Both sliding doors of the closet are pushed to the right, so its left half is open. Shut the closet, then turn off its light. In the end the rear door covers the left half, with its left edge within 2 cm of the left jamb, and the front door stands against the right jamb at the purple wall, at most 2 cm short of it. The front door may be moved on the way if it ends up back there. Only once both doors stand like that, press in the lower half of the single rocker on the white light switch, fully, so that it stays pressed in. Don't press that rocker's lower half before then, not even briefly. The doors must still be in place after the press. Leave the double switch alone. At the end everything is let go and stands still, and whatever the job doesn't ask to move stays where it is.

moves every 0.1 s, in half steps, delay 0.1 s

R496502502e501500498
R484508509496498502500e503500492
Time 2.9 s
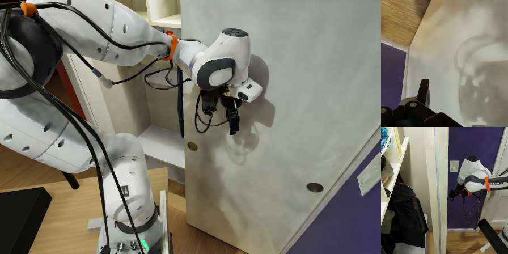C539 R541615390512598514496487599088e431524321

R466516518492496502500e507498486
R443526527485492504500e514496476
R422536529479490503500e518496466
R405542530473488501500e525496459
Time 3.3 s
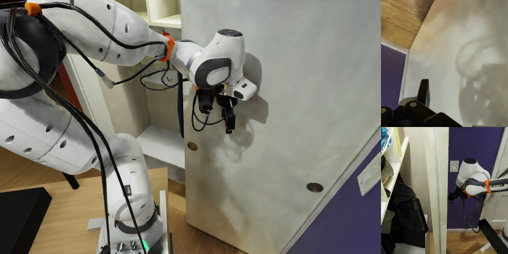C539 R536617393511599511493490599088e433524319

R392546528470488499500e533494455
R383548522466486496500e540494455
R379548517465484491500e546494457
R380546513465482484500e554492459
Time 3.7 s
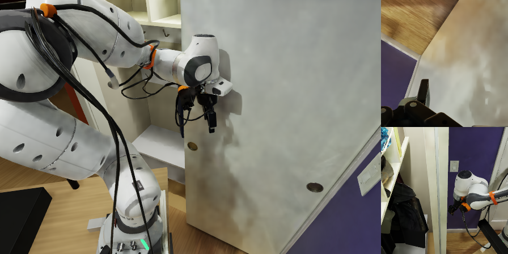C539 R519624400512599497484505599088e437523314

R383542508466480475500e558492464
R388538504471478468500e563494471
R397532503475476462500e563494478
R404526503483474457500e563494485
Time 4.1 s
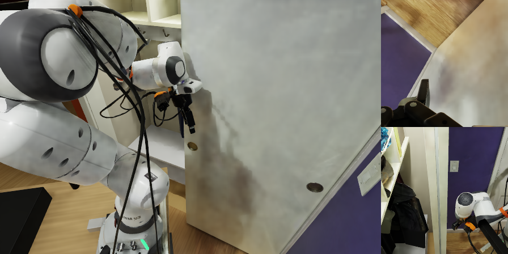C539 R500630403526595484474523594088e445522309

R412518505490474454500e562494494
R417512509498472453500e558494500
R423506510505472453500e553496507
R428502514510470456500e548496511
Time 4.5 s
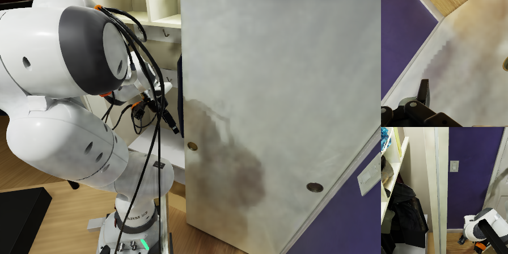C539 R484634406549586486466534588088e454521308

R434498516515472460500e543496515
R440496517519472465500e538496516
R448492516520476470500e530498516
R458492512520480475500e524498514
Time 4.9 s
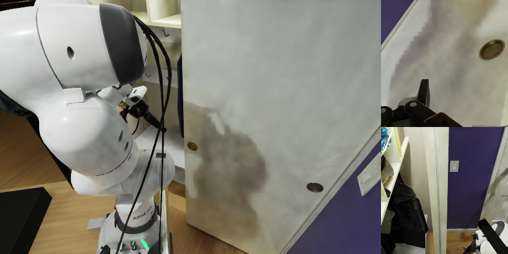C539 R472634409566575503458534584088e460521310

R470490509516484480500e519498511
R484492506510490485500e513500509
R499494502507494490500e509500504
R507494500503498492500
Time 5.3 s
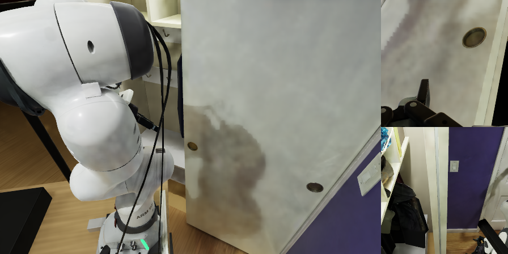C539 R465634411571569515453531583088e462520312

R513494499
R512494496
R512494496
R511494498
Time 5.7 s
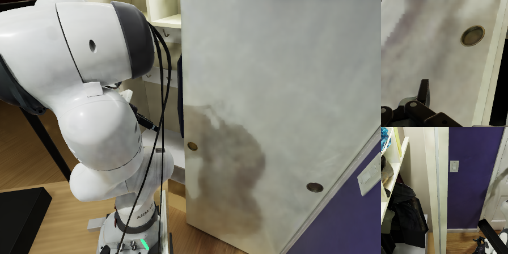C539 R465633411572568515453531583088e462520312

R509496497
R507498497
hold
hold
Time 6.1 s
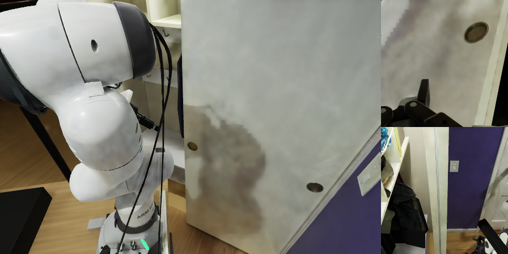C539 R466633411573567515454532583088e463520312

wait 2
R505502511503508499500
R509506518503516499500
R520512535505526496500
R525516553506536495500
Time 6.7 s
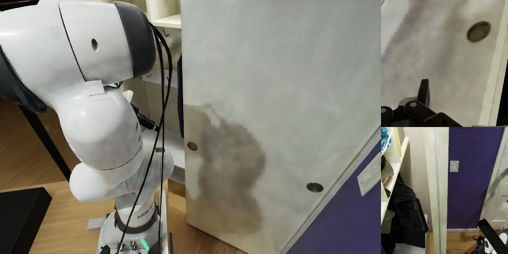C539 R467633411574566514457530585088e462520314

R532524567507546493500
R534530578507552493500
R535536584506556492500
R532538585506556492500
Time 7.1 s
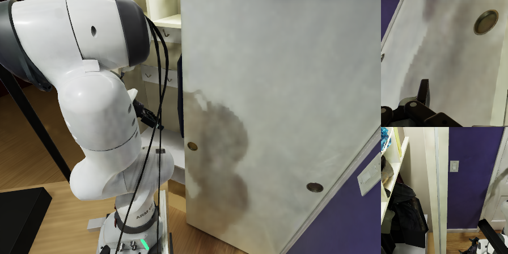C539 R472635417578563502477526594088e458520328

R530540583507558493500
R527542578506560495500
R523542573507562497500
R521542572507562497500
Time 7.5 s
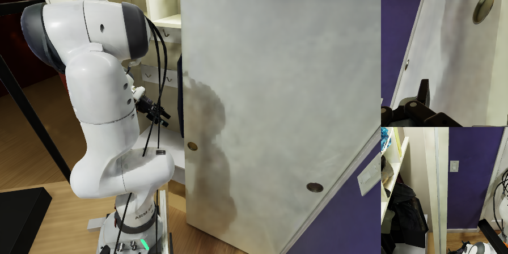C539 R480638429579559482508520598088e454524350

R520540574507560497500
R520542574507560497500
R520542574508560498500
R519544576508562498500
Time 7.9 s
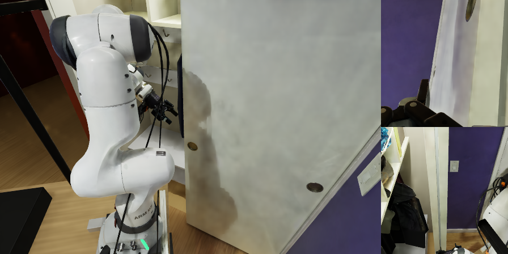C539 R485641437575557466532514594088e452531365

R523544573508562498500
R524546575508562498500
R538544557508558498500
R548542543509556501500
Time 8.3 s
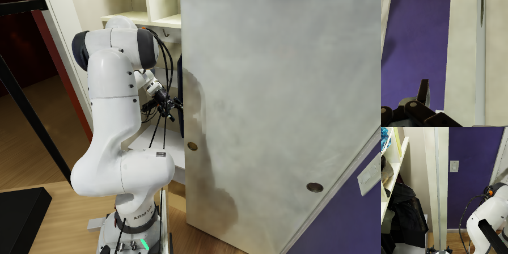C539 R491645446565556449558506581088e453541379

R554534513508546503500
R553526493507538504500
R533518469505528503500
R511514455504522505500
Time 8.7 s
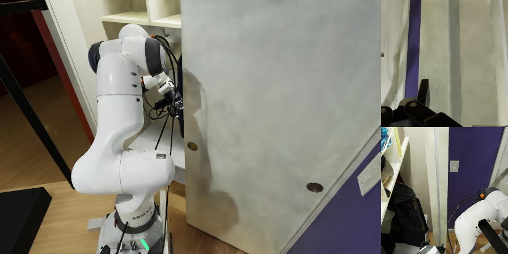C539 R502648447556556439573500568088e456548386

R482512442503514507500
R460510427502510508500
R445508424503506509500
R437504426505504511500
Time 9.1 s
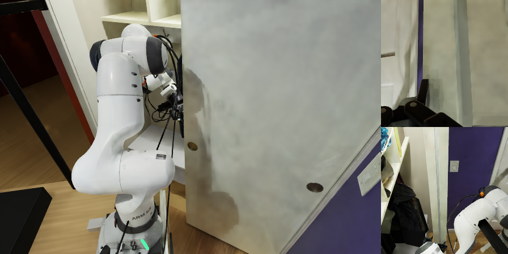C539 R503649441554555436577499564088e457546385

R427504443504504512500e479460457
R413502451499506512500e473472469
R389502461496508509500
R367502472495512511500
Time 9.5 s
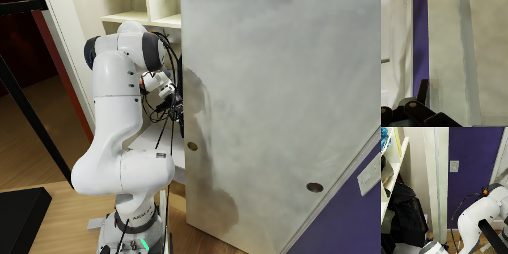C539 R501649441556558440575496566088e455543383

R348502482495514511500
R338500487492516512500
R347500483489516512500
R345500482488518511500e449530518
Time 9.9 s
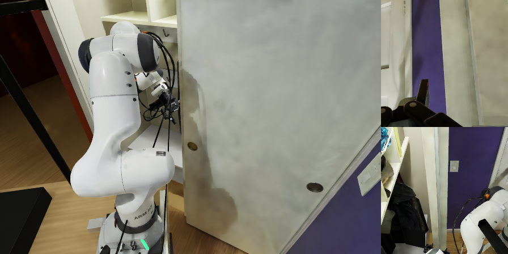C539 R491650446557560443573494568088e451545384

R347500483486518510500e445536521
R360500478484518509500
R362500476484518509500
R364500476484518509500
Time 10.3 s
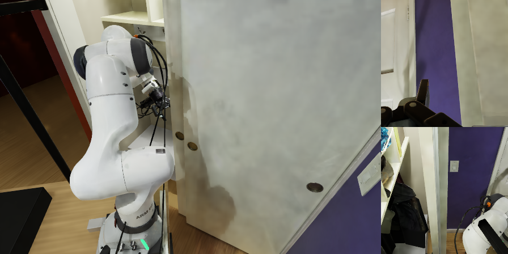C539 R478650452557560444573494568088e445550387

R375500481484520509500
R385500487484520509500
R413500507486518510500e466570535
R440500527486516510500e476588546
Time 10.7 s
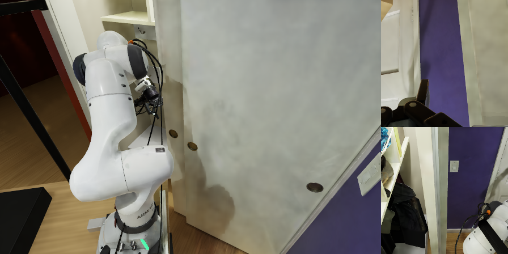C539 R468650457556560443574494567088e441556390

R444504540488500514500
R445512552492484516500
R437522549494466520500
R435528536494456520500
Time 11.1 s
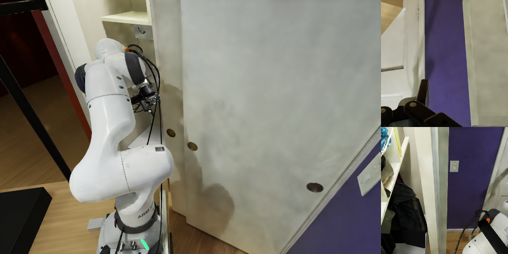C539 R462649462556559441573498568088e437563393

R442532521495446518460
R451534508496442517460
R464532485494440513460
R474528468492440512460
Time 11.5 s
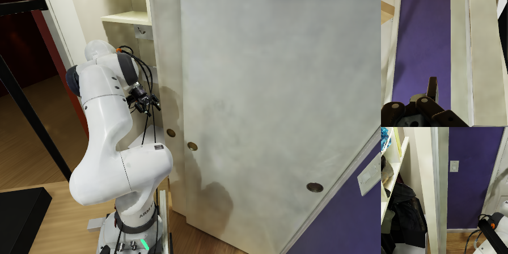C539 R453652466567560456555502584069e431562391

R480524455490440510460
R483522447489440509460
R483522443489440509460
R484522441489440509466
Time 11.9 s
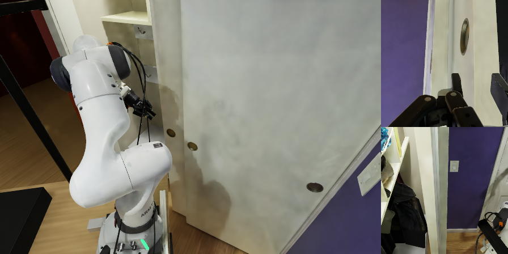C539 R449656463578558474529504596029e428553383

R484524441487440508476
R487524441487440508486
R492524444486440510500
R495526446486440510500
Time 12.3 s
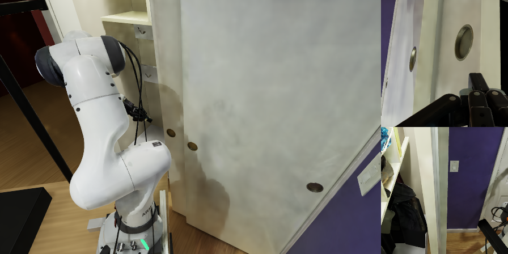C539 R447659458583555495500508600000e429545375

R506526448486440510500
R512528450486440510500
R533532455486440510500
R546532461486444510500
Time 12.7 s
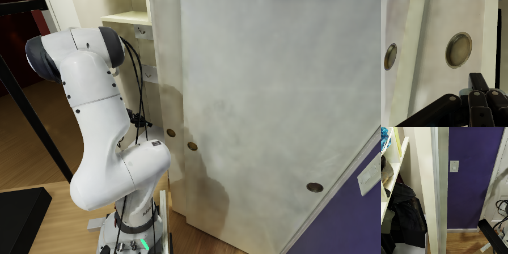C539 R448663453582555517471512595000e432538369

R544526467488460511500
R542522473489470512500
R535518480492476512500
R531516487494480513500
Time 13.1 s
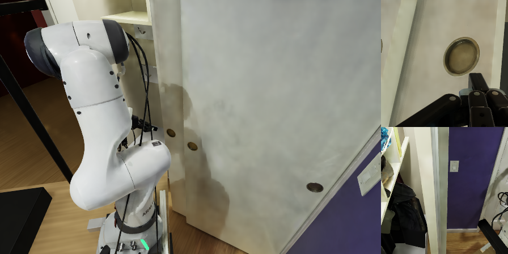C539 R456666450576556532452517586000e437533365

R526516486495484511500
R521514487495488511500
R515512488496490509500
R514512490498490511500
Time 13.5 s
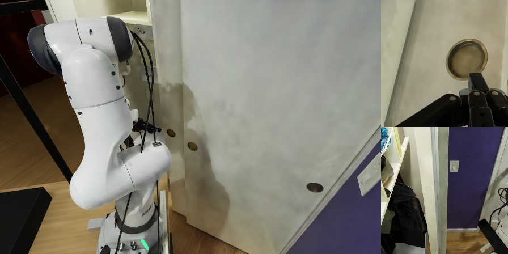C539 R460668450573557537445518581000e440532364

R513512492498490511500
R514512490495490511500
R511510491495494511500
R507506490496496509500
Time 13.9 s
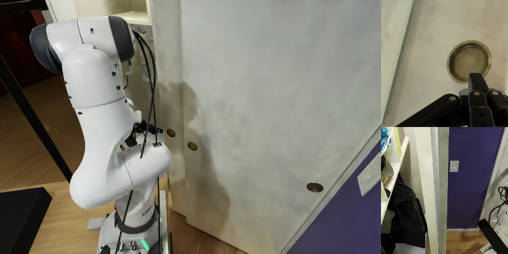C539 R463669450571558540441518579000e441532364

R501504491498498511500
R497504491499498509500
R496504492499498509500
R496504492497498508500
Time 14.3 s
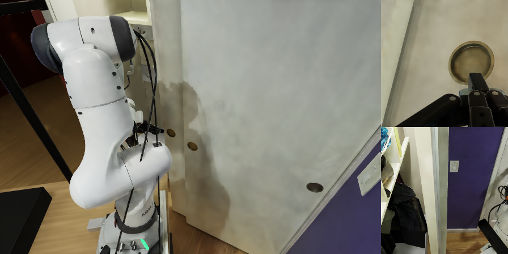C539 R463670450570559541440518578000e442531363

R500502493497500508500
R499500494
hold
hold
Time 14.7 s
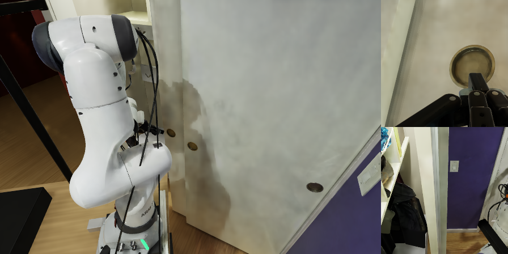C539 R464670449568561540440516578000e443531363

hold
hold
hold
hold
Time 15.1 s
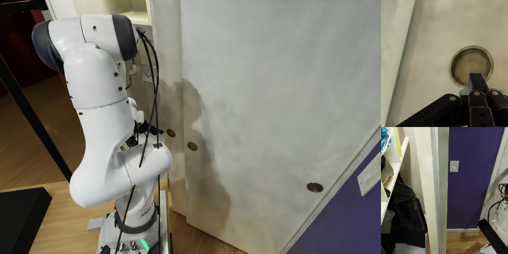C539 R463670449567562540439516578000e443530362

hold
hold
hold
R510516507
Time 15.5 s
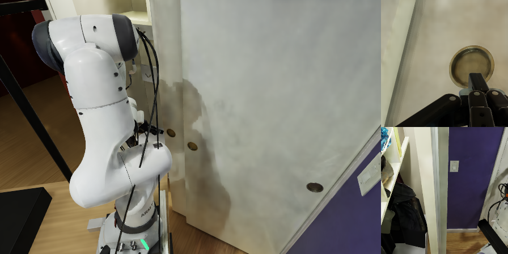C539 R463670448568562540439516577000e443530363

R521530512
R534550521
R544568532
R543564546
R538554557
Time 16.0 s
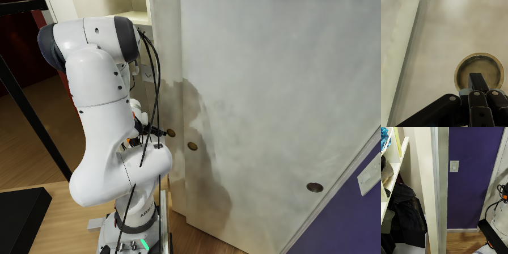C539 R469676450568562539439518577000e443533367

R528540565
R522528568
R502522569506498502500
R484518566506496502500
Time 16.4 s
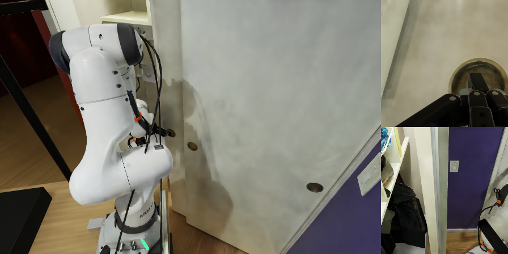C539 R473679457568562539439517578000e443537373

R461516561506492502500
R442510572508488503500
R417506584509484504500
R394506595513480506500
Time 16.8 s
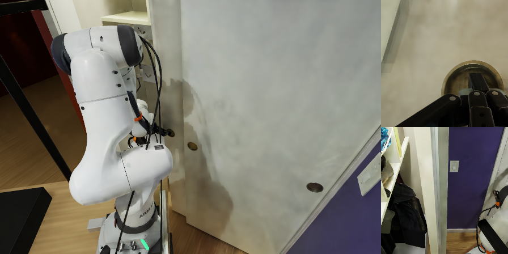C539 R471680458567563540438517577000e442538374

R381506601513478509500
R372504604513478509500
R369504604515476510500
R372504604515476510500
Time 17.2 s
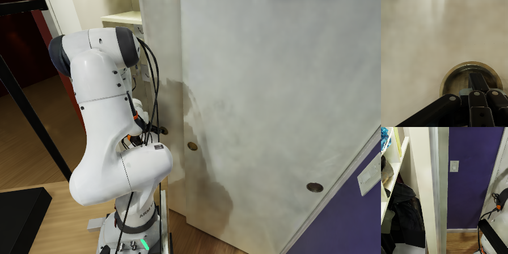C539 R459681464562564546433513573000e440540375

R398502590513482509500
R404502587513482509500
R407502584514482507500
R406502586514482507500
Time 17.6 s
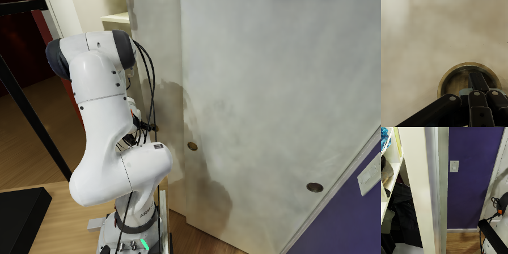C539 R443681472553566553425507566000e436542376

R424502577513486506500
R417502579513486506500
R411500582513484509500
R401500585515482510500
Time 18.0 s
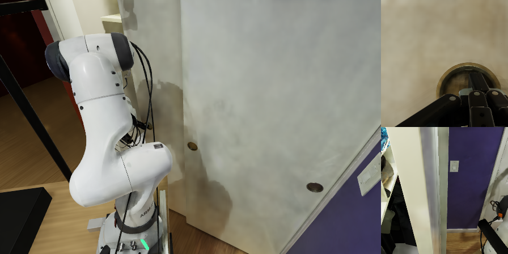C539 R435681476548567557421504562000e435544377

R416500578514484507500
R409500581513482509500
R404500585515482510500
R396500586515480513500
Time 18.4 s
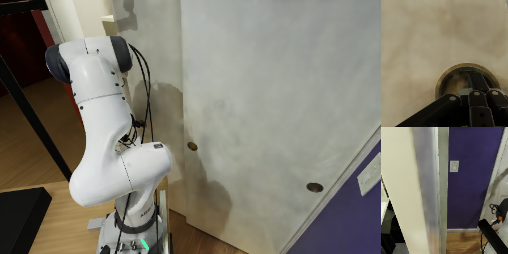C539 R424681481541568562417500555000e433546379

R413500579515484510500
R409500581515482510500
R403498582515480510500
R397498585514478512500
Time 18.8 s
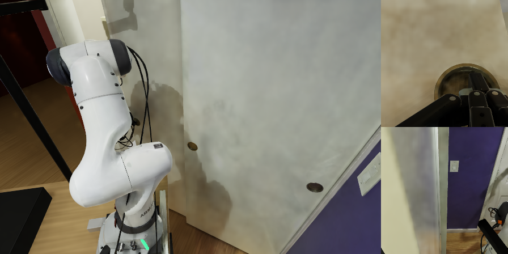C539 R413681486532568566412494548000e431549381

R415498575514484512500
R410498579514482512500
R405498580513480513500e490552537
R398500583514478515500e492558540
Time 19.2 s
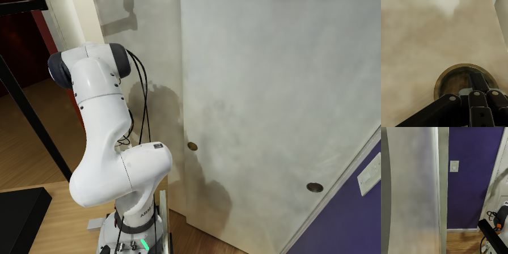C539 R402681491522568570409489539000e430552383

R415500575513484513500
R411500578512482515500
R408500578512482515500
R403500582513478516500
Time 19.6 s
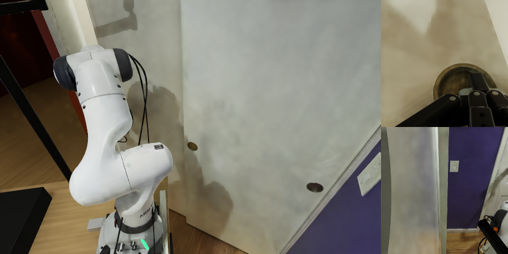C539 R391681497510567573406483529000e430556386

R421500574513484513500
R419502573511486512500
R422502573509490511500e500568539
R430502568509490511500e504566537
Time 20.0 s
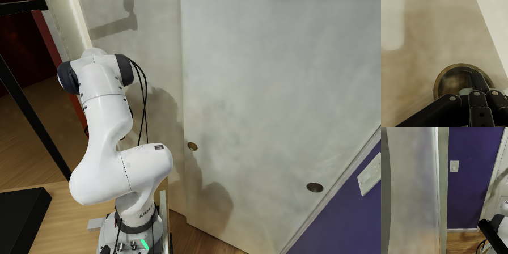C539 R380681502500566575405477520000e429561389

R436502566509492508500
R445502559508494506500
R453502555507496504500
R466504550506498502500
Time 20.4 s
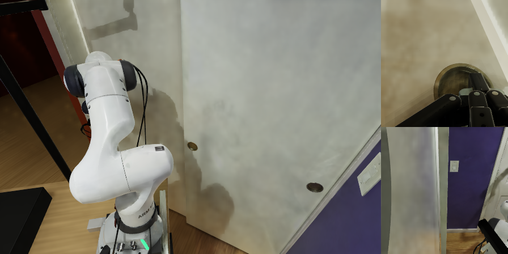C539 R371681506493565576405473515000e429567392

R473504547
R478504543
R479504541
R485504540505504503500
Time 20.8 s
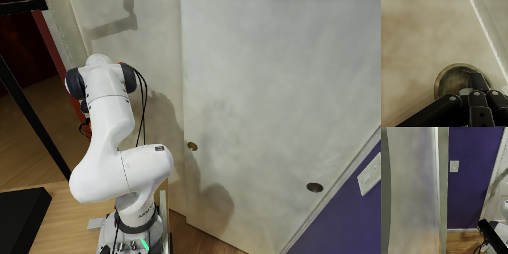C539 R367681508492565576405472513000e429569393

R483504539506504502500
R483504539504504501500
R484504538504504501500
R487504537504504501500
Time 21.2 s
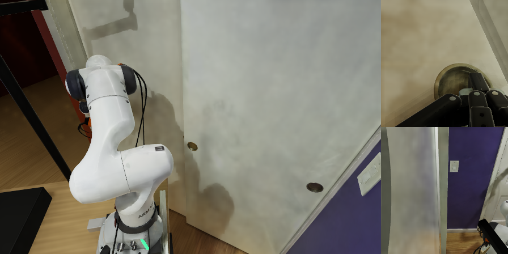C539 R365681509491565576405472513000e428571394

R493504536504504501500
R496504534504504501500
R498504532504504501500
R500504532504504501500
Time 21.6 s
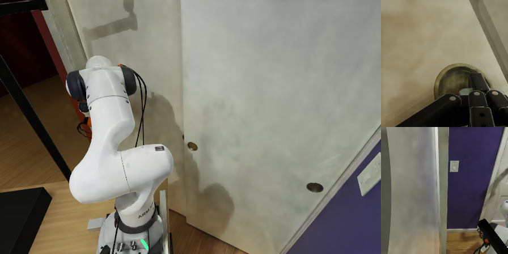C539 R364681509491565576405471513000e428571394

R500504532504504501500
R500504532504504501500
R500504532504504501500
R499496512504504501500
R499488494504504501500
R502478465
R504468437501506498500
R503470432501506498500
R511472413496506495500
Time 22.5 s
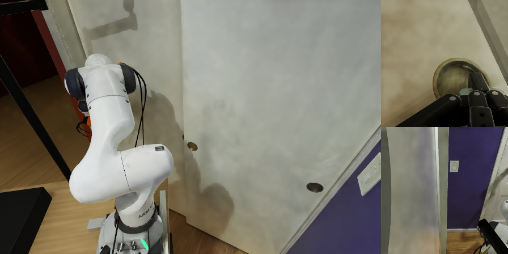C539 R364677506490565576405471512000e428567392

R520476400493508493500
R530478392490510490500
R542478388487514491500
R552476388485514490500
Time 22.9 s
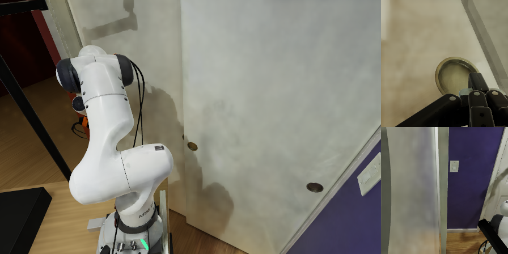C539 R365673497491567573405473514000e429558387

R559478388485514490500
R574482398487516491500
R586486406487518491500
R596490413486522493500
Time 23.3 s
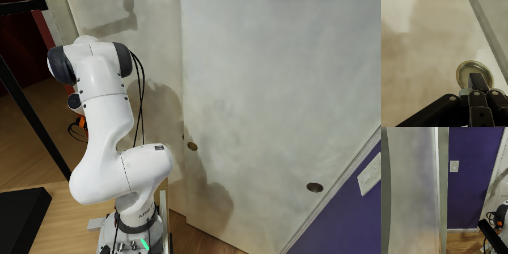C539 R371670484496572569405476519000e432548381

R579494433490518493500
R582494440489518495500
R585494439489520495500
R593494437486522495500
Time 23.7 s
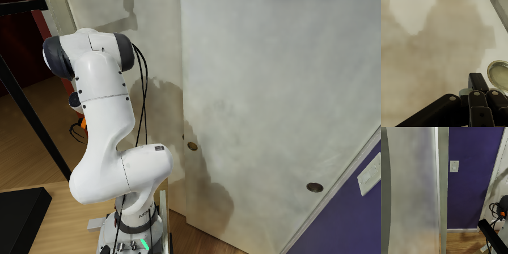C539 R383668475502577564406479528000e437540375

R575496447491518496500
R579494445491518496500
R581494441489520498500
R589494437488522497500
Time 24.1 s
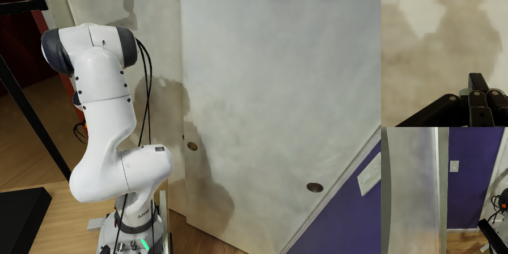C539 R394667469507579560408481535000e441536370

R572494447489518498500
R575492447489518498500
R580490443487518498500
R588492439487520498500
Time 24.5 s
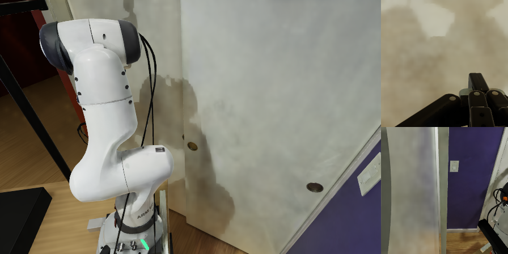C539 R403666464511582556411483542000e444532366

R570492446489516498500
R570492446490518500500
R574492444488518499500
R582492440487520501500
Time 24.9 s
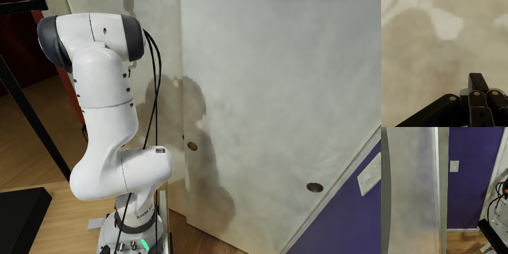C539 R414665458516584551414486549000e448529361

R568492449490516500500
R569490448490518500500
R571490445490518500500
R582490440489520502500
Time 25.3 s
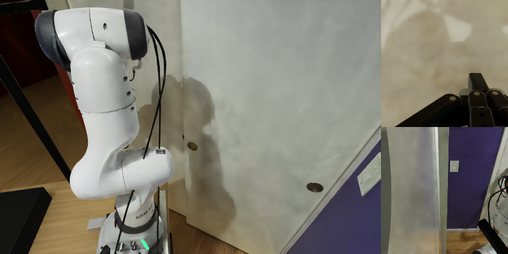C539 R425664452520587546418489556000e452526356

R566492448490518500500
R569490448492518502500
R572490447492520502500
R583490442490522500500
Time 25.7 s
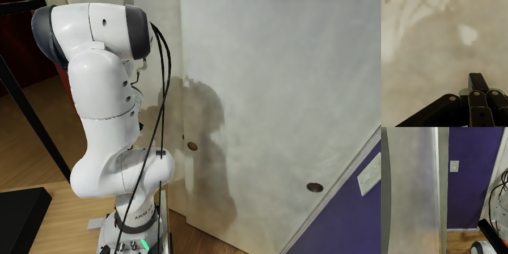C539 R436663446523589540423492563000e455523349

R567492451493518500500
R570490451493518500500
R572490447493520500500
R583490442491522499500
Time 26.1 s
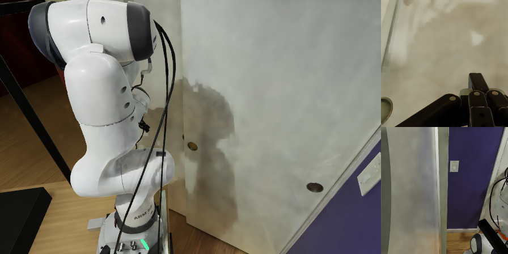C539 R445662441525590536427493568000e458522344

R569490452492518497500
R572490450494520498500
R575490447494522498500
R585490442493524500500
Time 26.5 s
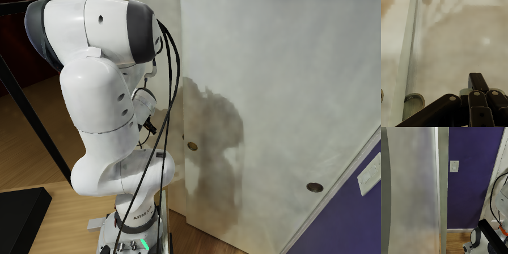C539 R456661435528591531433495574000e460520338

R569492452493518500500
R570490451493520500500
R574490448494522498500
R581492444494524498500
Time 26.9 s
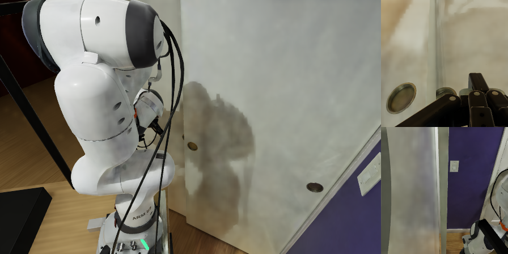C539 R467660429530592527439497579000e463520333

R566492453496520499500
R569492452496520499500
R572492450496522499500
R583492445496524499500
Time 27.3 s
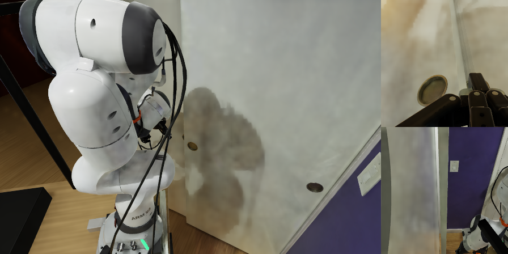C539 R477660424533592523446499584000e465519328

R567492454496520499500
R569492452496520499500
R571492452496520499500
R582492447496524499500
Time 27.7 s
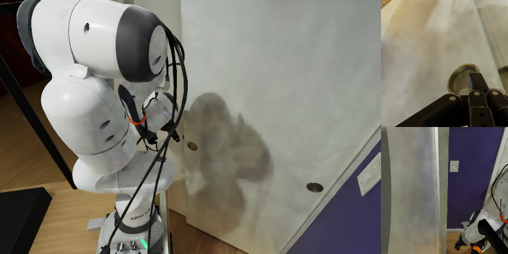C539 R489659417535592518455500589000e466520322

R566492456496520499500
R569492455497520498500
R573492453497520498500
R585494446497522498500
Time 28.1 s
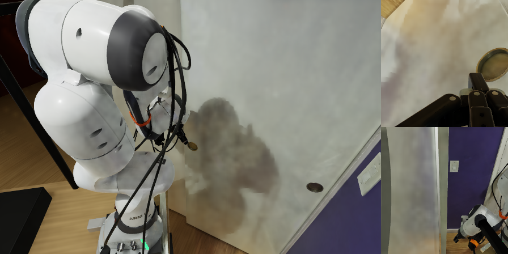C539 R498658413536592514462501593000e467520319

R569494455498518499500
R570492453499518497500
R573490453498520496500
R582490447498522496500
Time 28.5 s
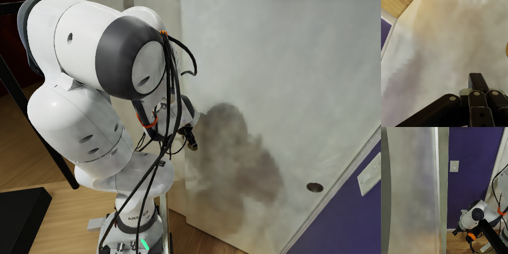C539 R509657407537592511471501596000e467520316

R566492456498518496500
R571490456498516496500
R576488455496518495500
R588484449497520493500
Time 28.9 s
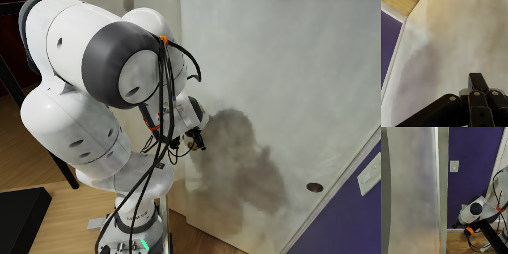C539 R520656400539592507480501598000e467520313

R575484461497516493500
R577482461497514493500
R581482458497516493500
R591480451496518492500
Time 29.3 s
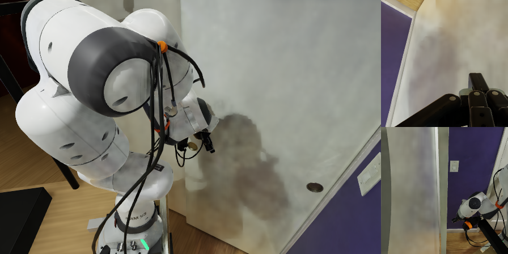C539 R529655396541591505486501599000e467521311

R577484458495514494500
R579482459496514492500
R582480457496514492500
R591478451494514491500
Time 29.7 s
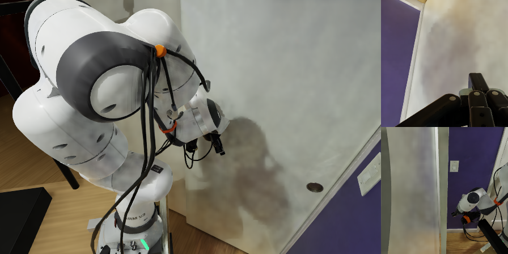C539 R539652390543590503492501600000e467521310

R577484458495512494500
R580482457496512492500
R584482455494512491500
R591480451494514491500
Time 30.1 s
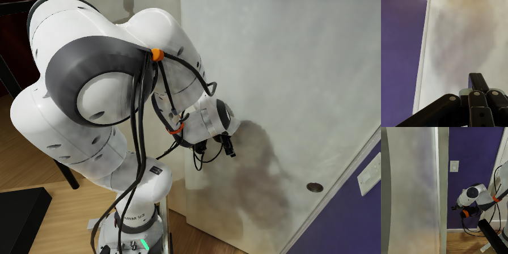C539 R549649385546589500497501600000e467521309

R576486460493512493500
R579484459493510493500
R582484457494510491500
R593480452492512490500
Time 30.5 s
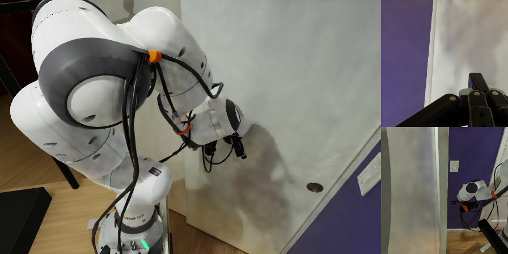C539 R559646379549587498502502600000e467521309

R577484461494510491500
R579482462494508491500
R583480460494508491500
R591478455495508489500
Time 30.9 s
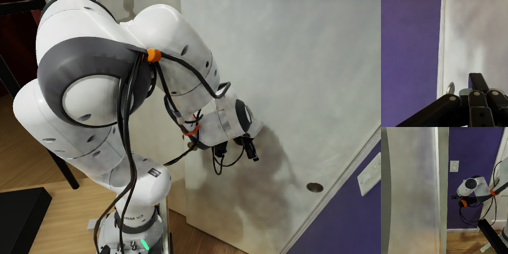C539 R570642372552585494506503600000e468521310

R577482465496506492500
R580482465497504491500
R582478464495504489500
R591474458496506488500
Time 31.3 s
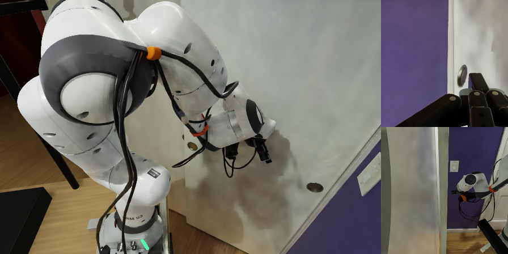C539 R579639367555583492509504600000e469521311

R576480467495504489500
R578480466495504489500
R582478464495504489500
R591472458495504489500
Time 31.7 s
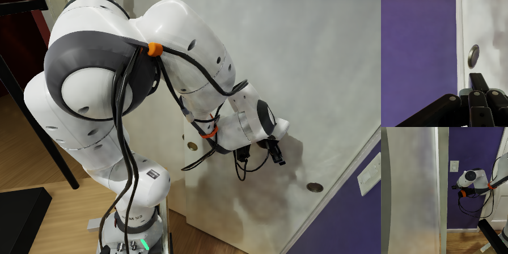C539 R588634361559580490511504599000e471521313

R578478466495504489500
R580478465495504489500
R584476465493504488500
R593472459493504488500
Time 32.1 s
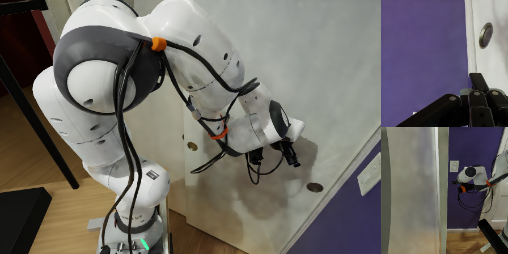C539 R598630356562577488513504599000e473521316

R579478469495502489500
R581476466495504489500
R584474465493504488500
R591472462493504488500
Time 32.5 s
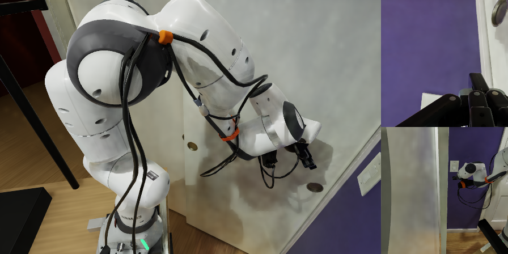C539 R608626350566574487515505599000e476521320

R579476469495504489500
R573480474494504491500
R565484479496504492500
R562484484496502492500
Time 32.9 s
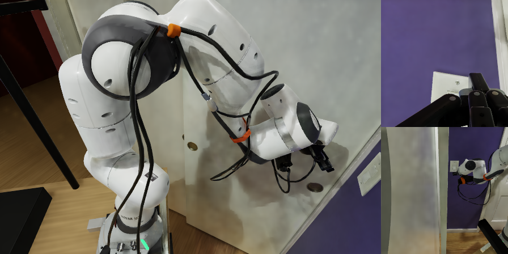C539 R617622344569571484517506598000e480522325

R555486487497502493500
R549488488497502493500
R544490491
R541492494
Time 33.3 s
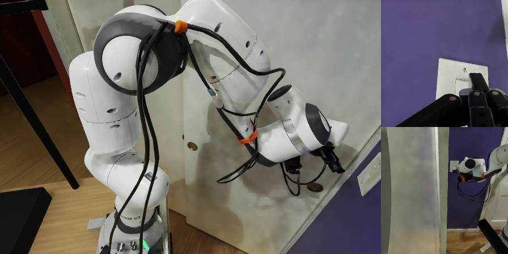C539 R622620341571569483517506598000e482523328

R537492496
R537492496498504496500
R536490498
R532492500
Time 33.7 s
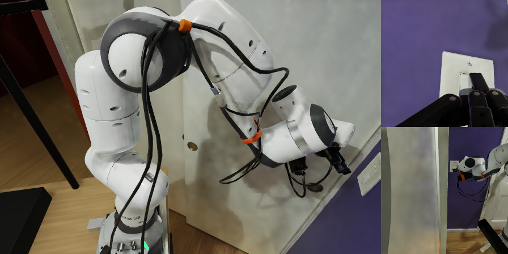C539 R625619340571568482518507598000e484523330

R525494502
R522496503
R518498505
R518498505
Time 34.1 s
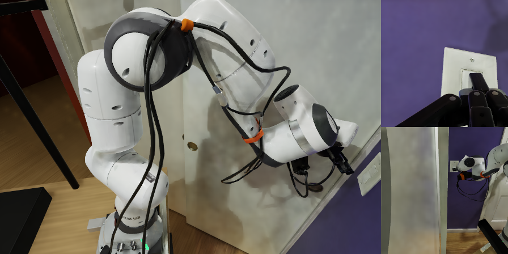C539 R626619339571568482518507598000e485523331

R518498505
R517498504
R512500503
R506500502
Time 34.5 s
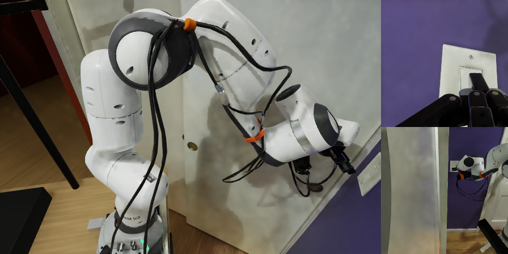C539 R628619340572567482519506598000e486524332

hold
hold
R496498502
R496498502
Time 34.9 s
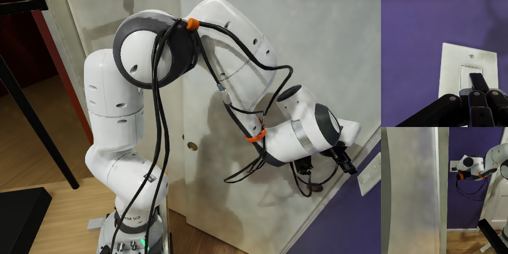C539 R629619339572567481519507598000e486524334

R495498504
R496498502
R496498502
hold
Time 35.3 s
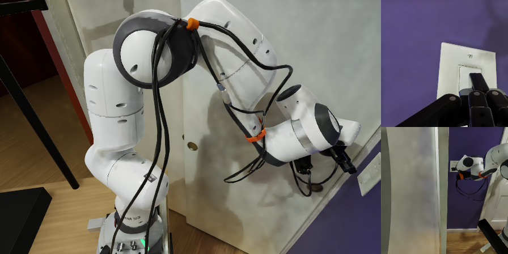C539 R629619340572567481519507598000e486524334

hold
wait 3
R497502498
R497502498
R497504498
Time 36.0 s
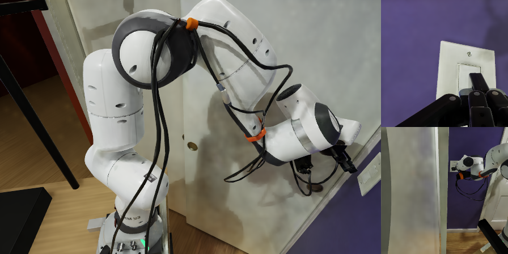C539 R629618340572567482519507598000e486524333

R497504498
R497504498
R497502498
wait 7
R503506502
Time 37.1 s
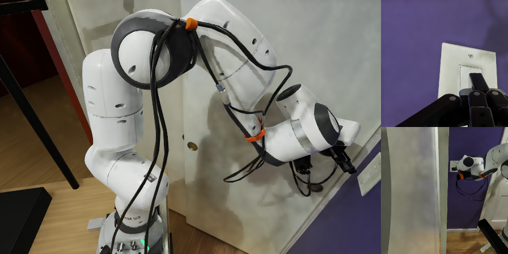C539 R628619340572567481519506598000e486524333

R508510503
R511512502
R515516503
R518520502
R521522505
R525522505
R530520506499496497500
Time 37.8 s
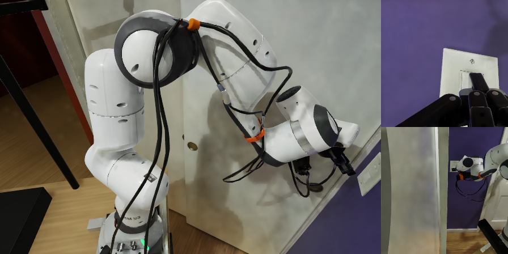C539 R628621339571568480520507598000e487525335

R533516505501494496500
R535514505501496496500
R538514501
R537514503
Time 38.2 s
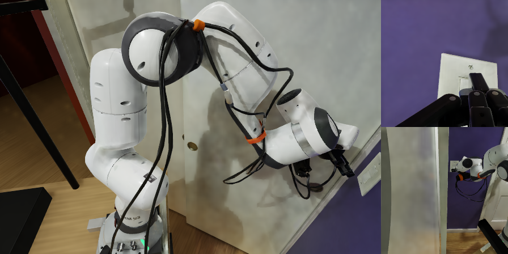C539 R630623339571568481519508598000e489526337

R538514504
R538516504
R538514504
R539514503
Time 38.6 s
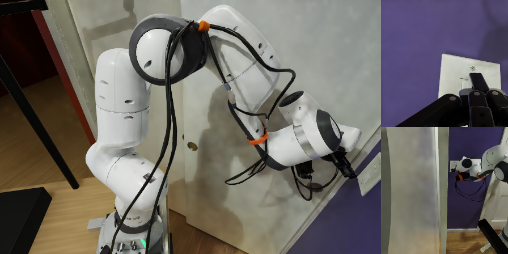C539 R632624339571568480520508598000e491527339

R540512501502494497500
R539512503501494498500
R539510500499494497500
R539510500499494497500
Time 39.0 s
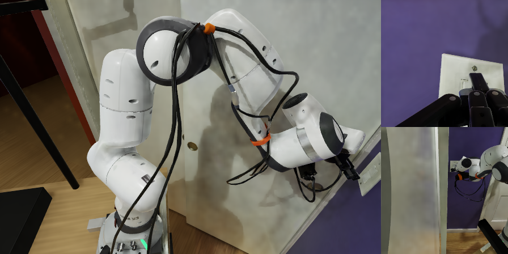C539 R634625338571568481520507598000e493528340

R539510500499494497500
R539510500499494497500
R540510498499494497500
R539510500499494497500
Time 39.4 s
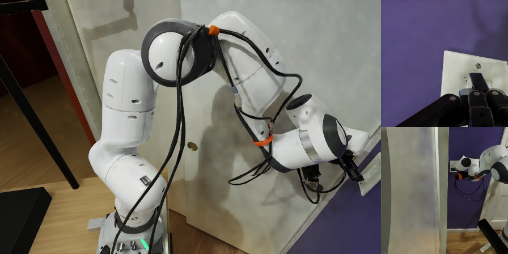C539 R636625337571568480520507598000e495529341

R539510500501494498500
R539510500501494498500
R539510500499494497500
R542510499499494497500
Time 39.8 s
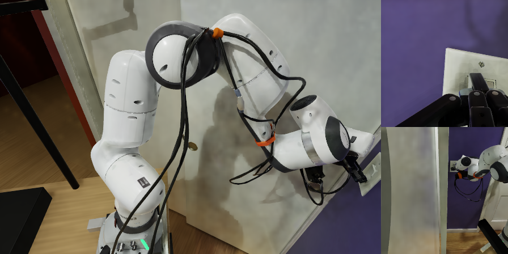C539 R638625336571568481520507598000e496530340

R500500500500500500500
hold
hold
hold
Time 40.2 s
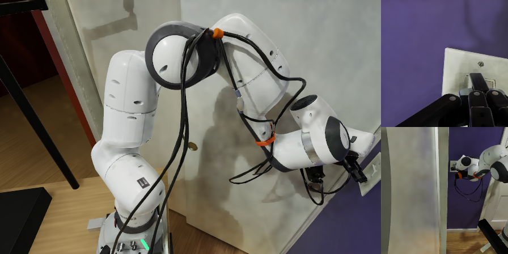C539 R638625337571568481520507598000e496530340

R486502507
R471498514
R450476517500500500540
R437452515500500500540
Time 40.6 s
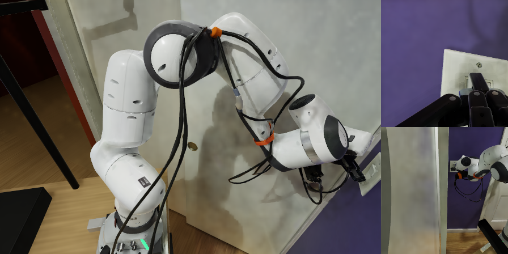C539 R636625338570568481520507598002e494529339

R433424510503500499540
R432406504503500499540
R446428502503498499540
R461458500502496501540
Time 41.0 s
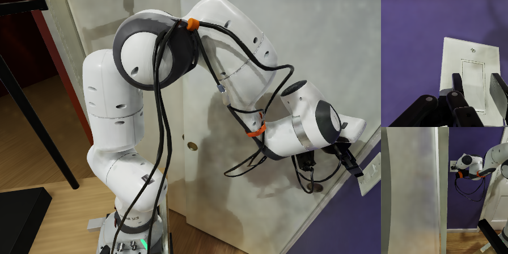C539 R629615339570568479522507597037e486524332

R476484500500496500540
R488500499497496501537
R496502502497496501527
R501500503496498499518
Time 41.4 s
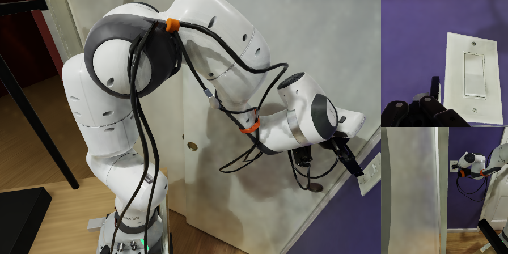C539 R625612339570569481521505598075e480522325

R503498502497498498508
R504496501
R504496501
R504496501
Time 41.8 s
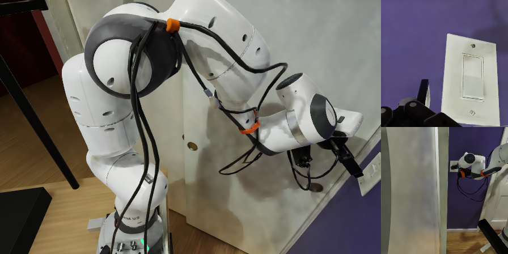C539 R625612339570569481519508598088e480522325

R504496501
R504496501
R504496501
R504496498
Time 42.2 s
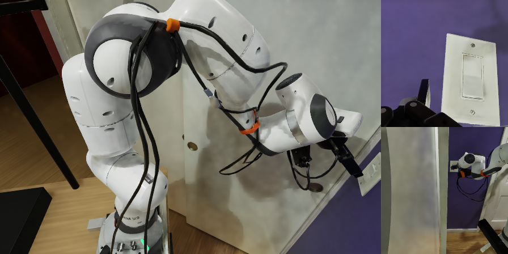C539 R625612339570568481520507598087e480522325

R504498498
hold
hold
hold
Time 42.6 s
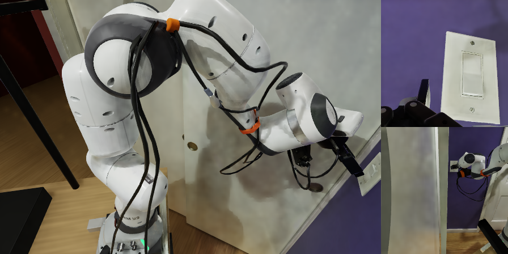C539 R625611339571568481520507598087e480522325

hold
hold
hold
hold
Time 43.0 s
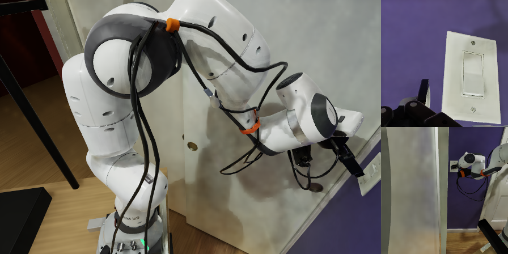C539 R625611339571568481520507598087e480522325

hold
hold
hold
hold
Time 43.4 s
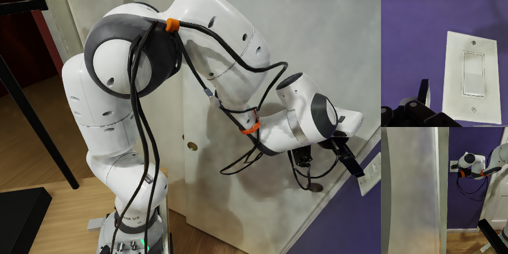C539 R625611339571568481520507598087e480522325

hold
hold
hold
hold
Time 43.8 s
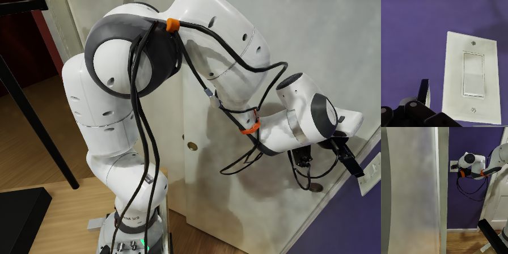C539 R625612339571568481520507598087e480522325

done
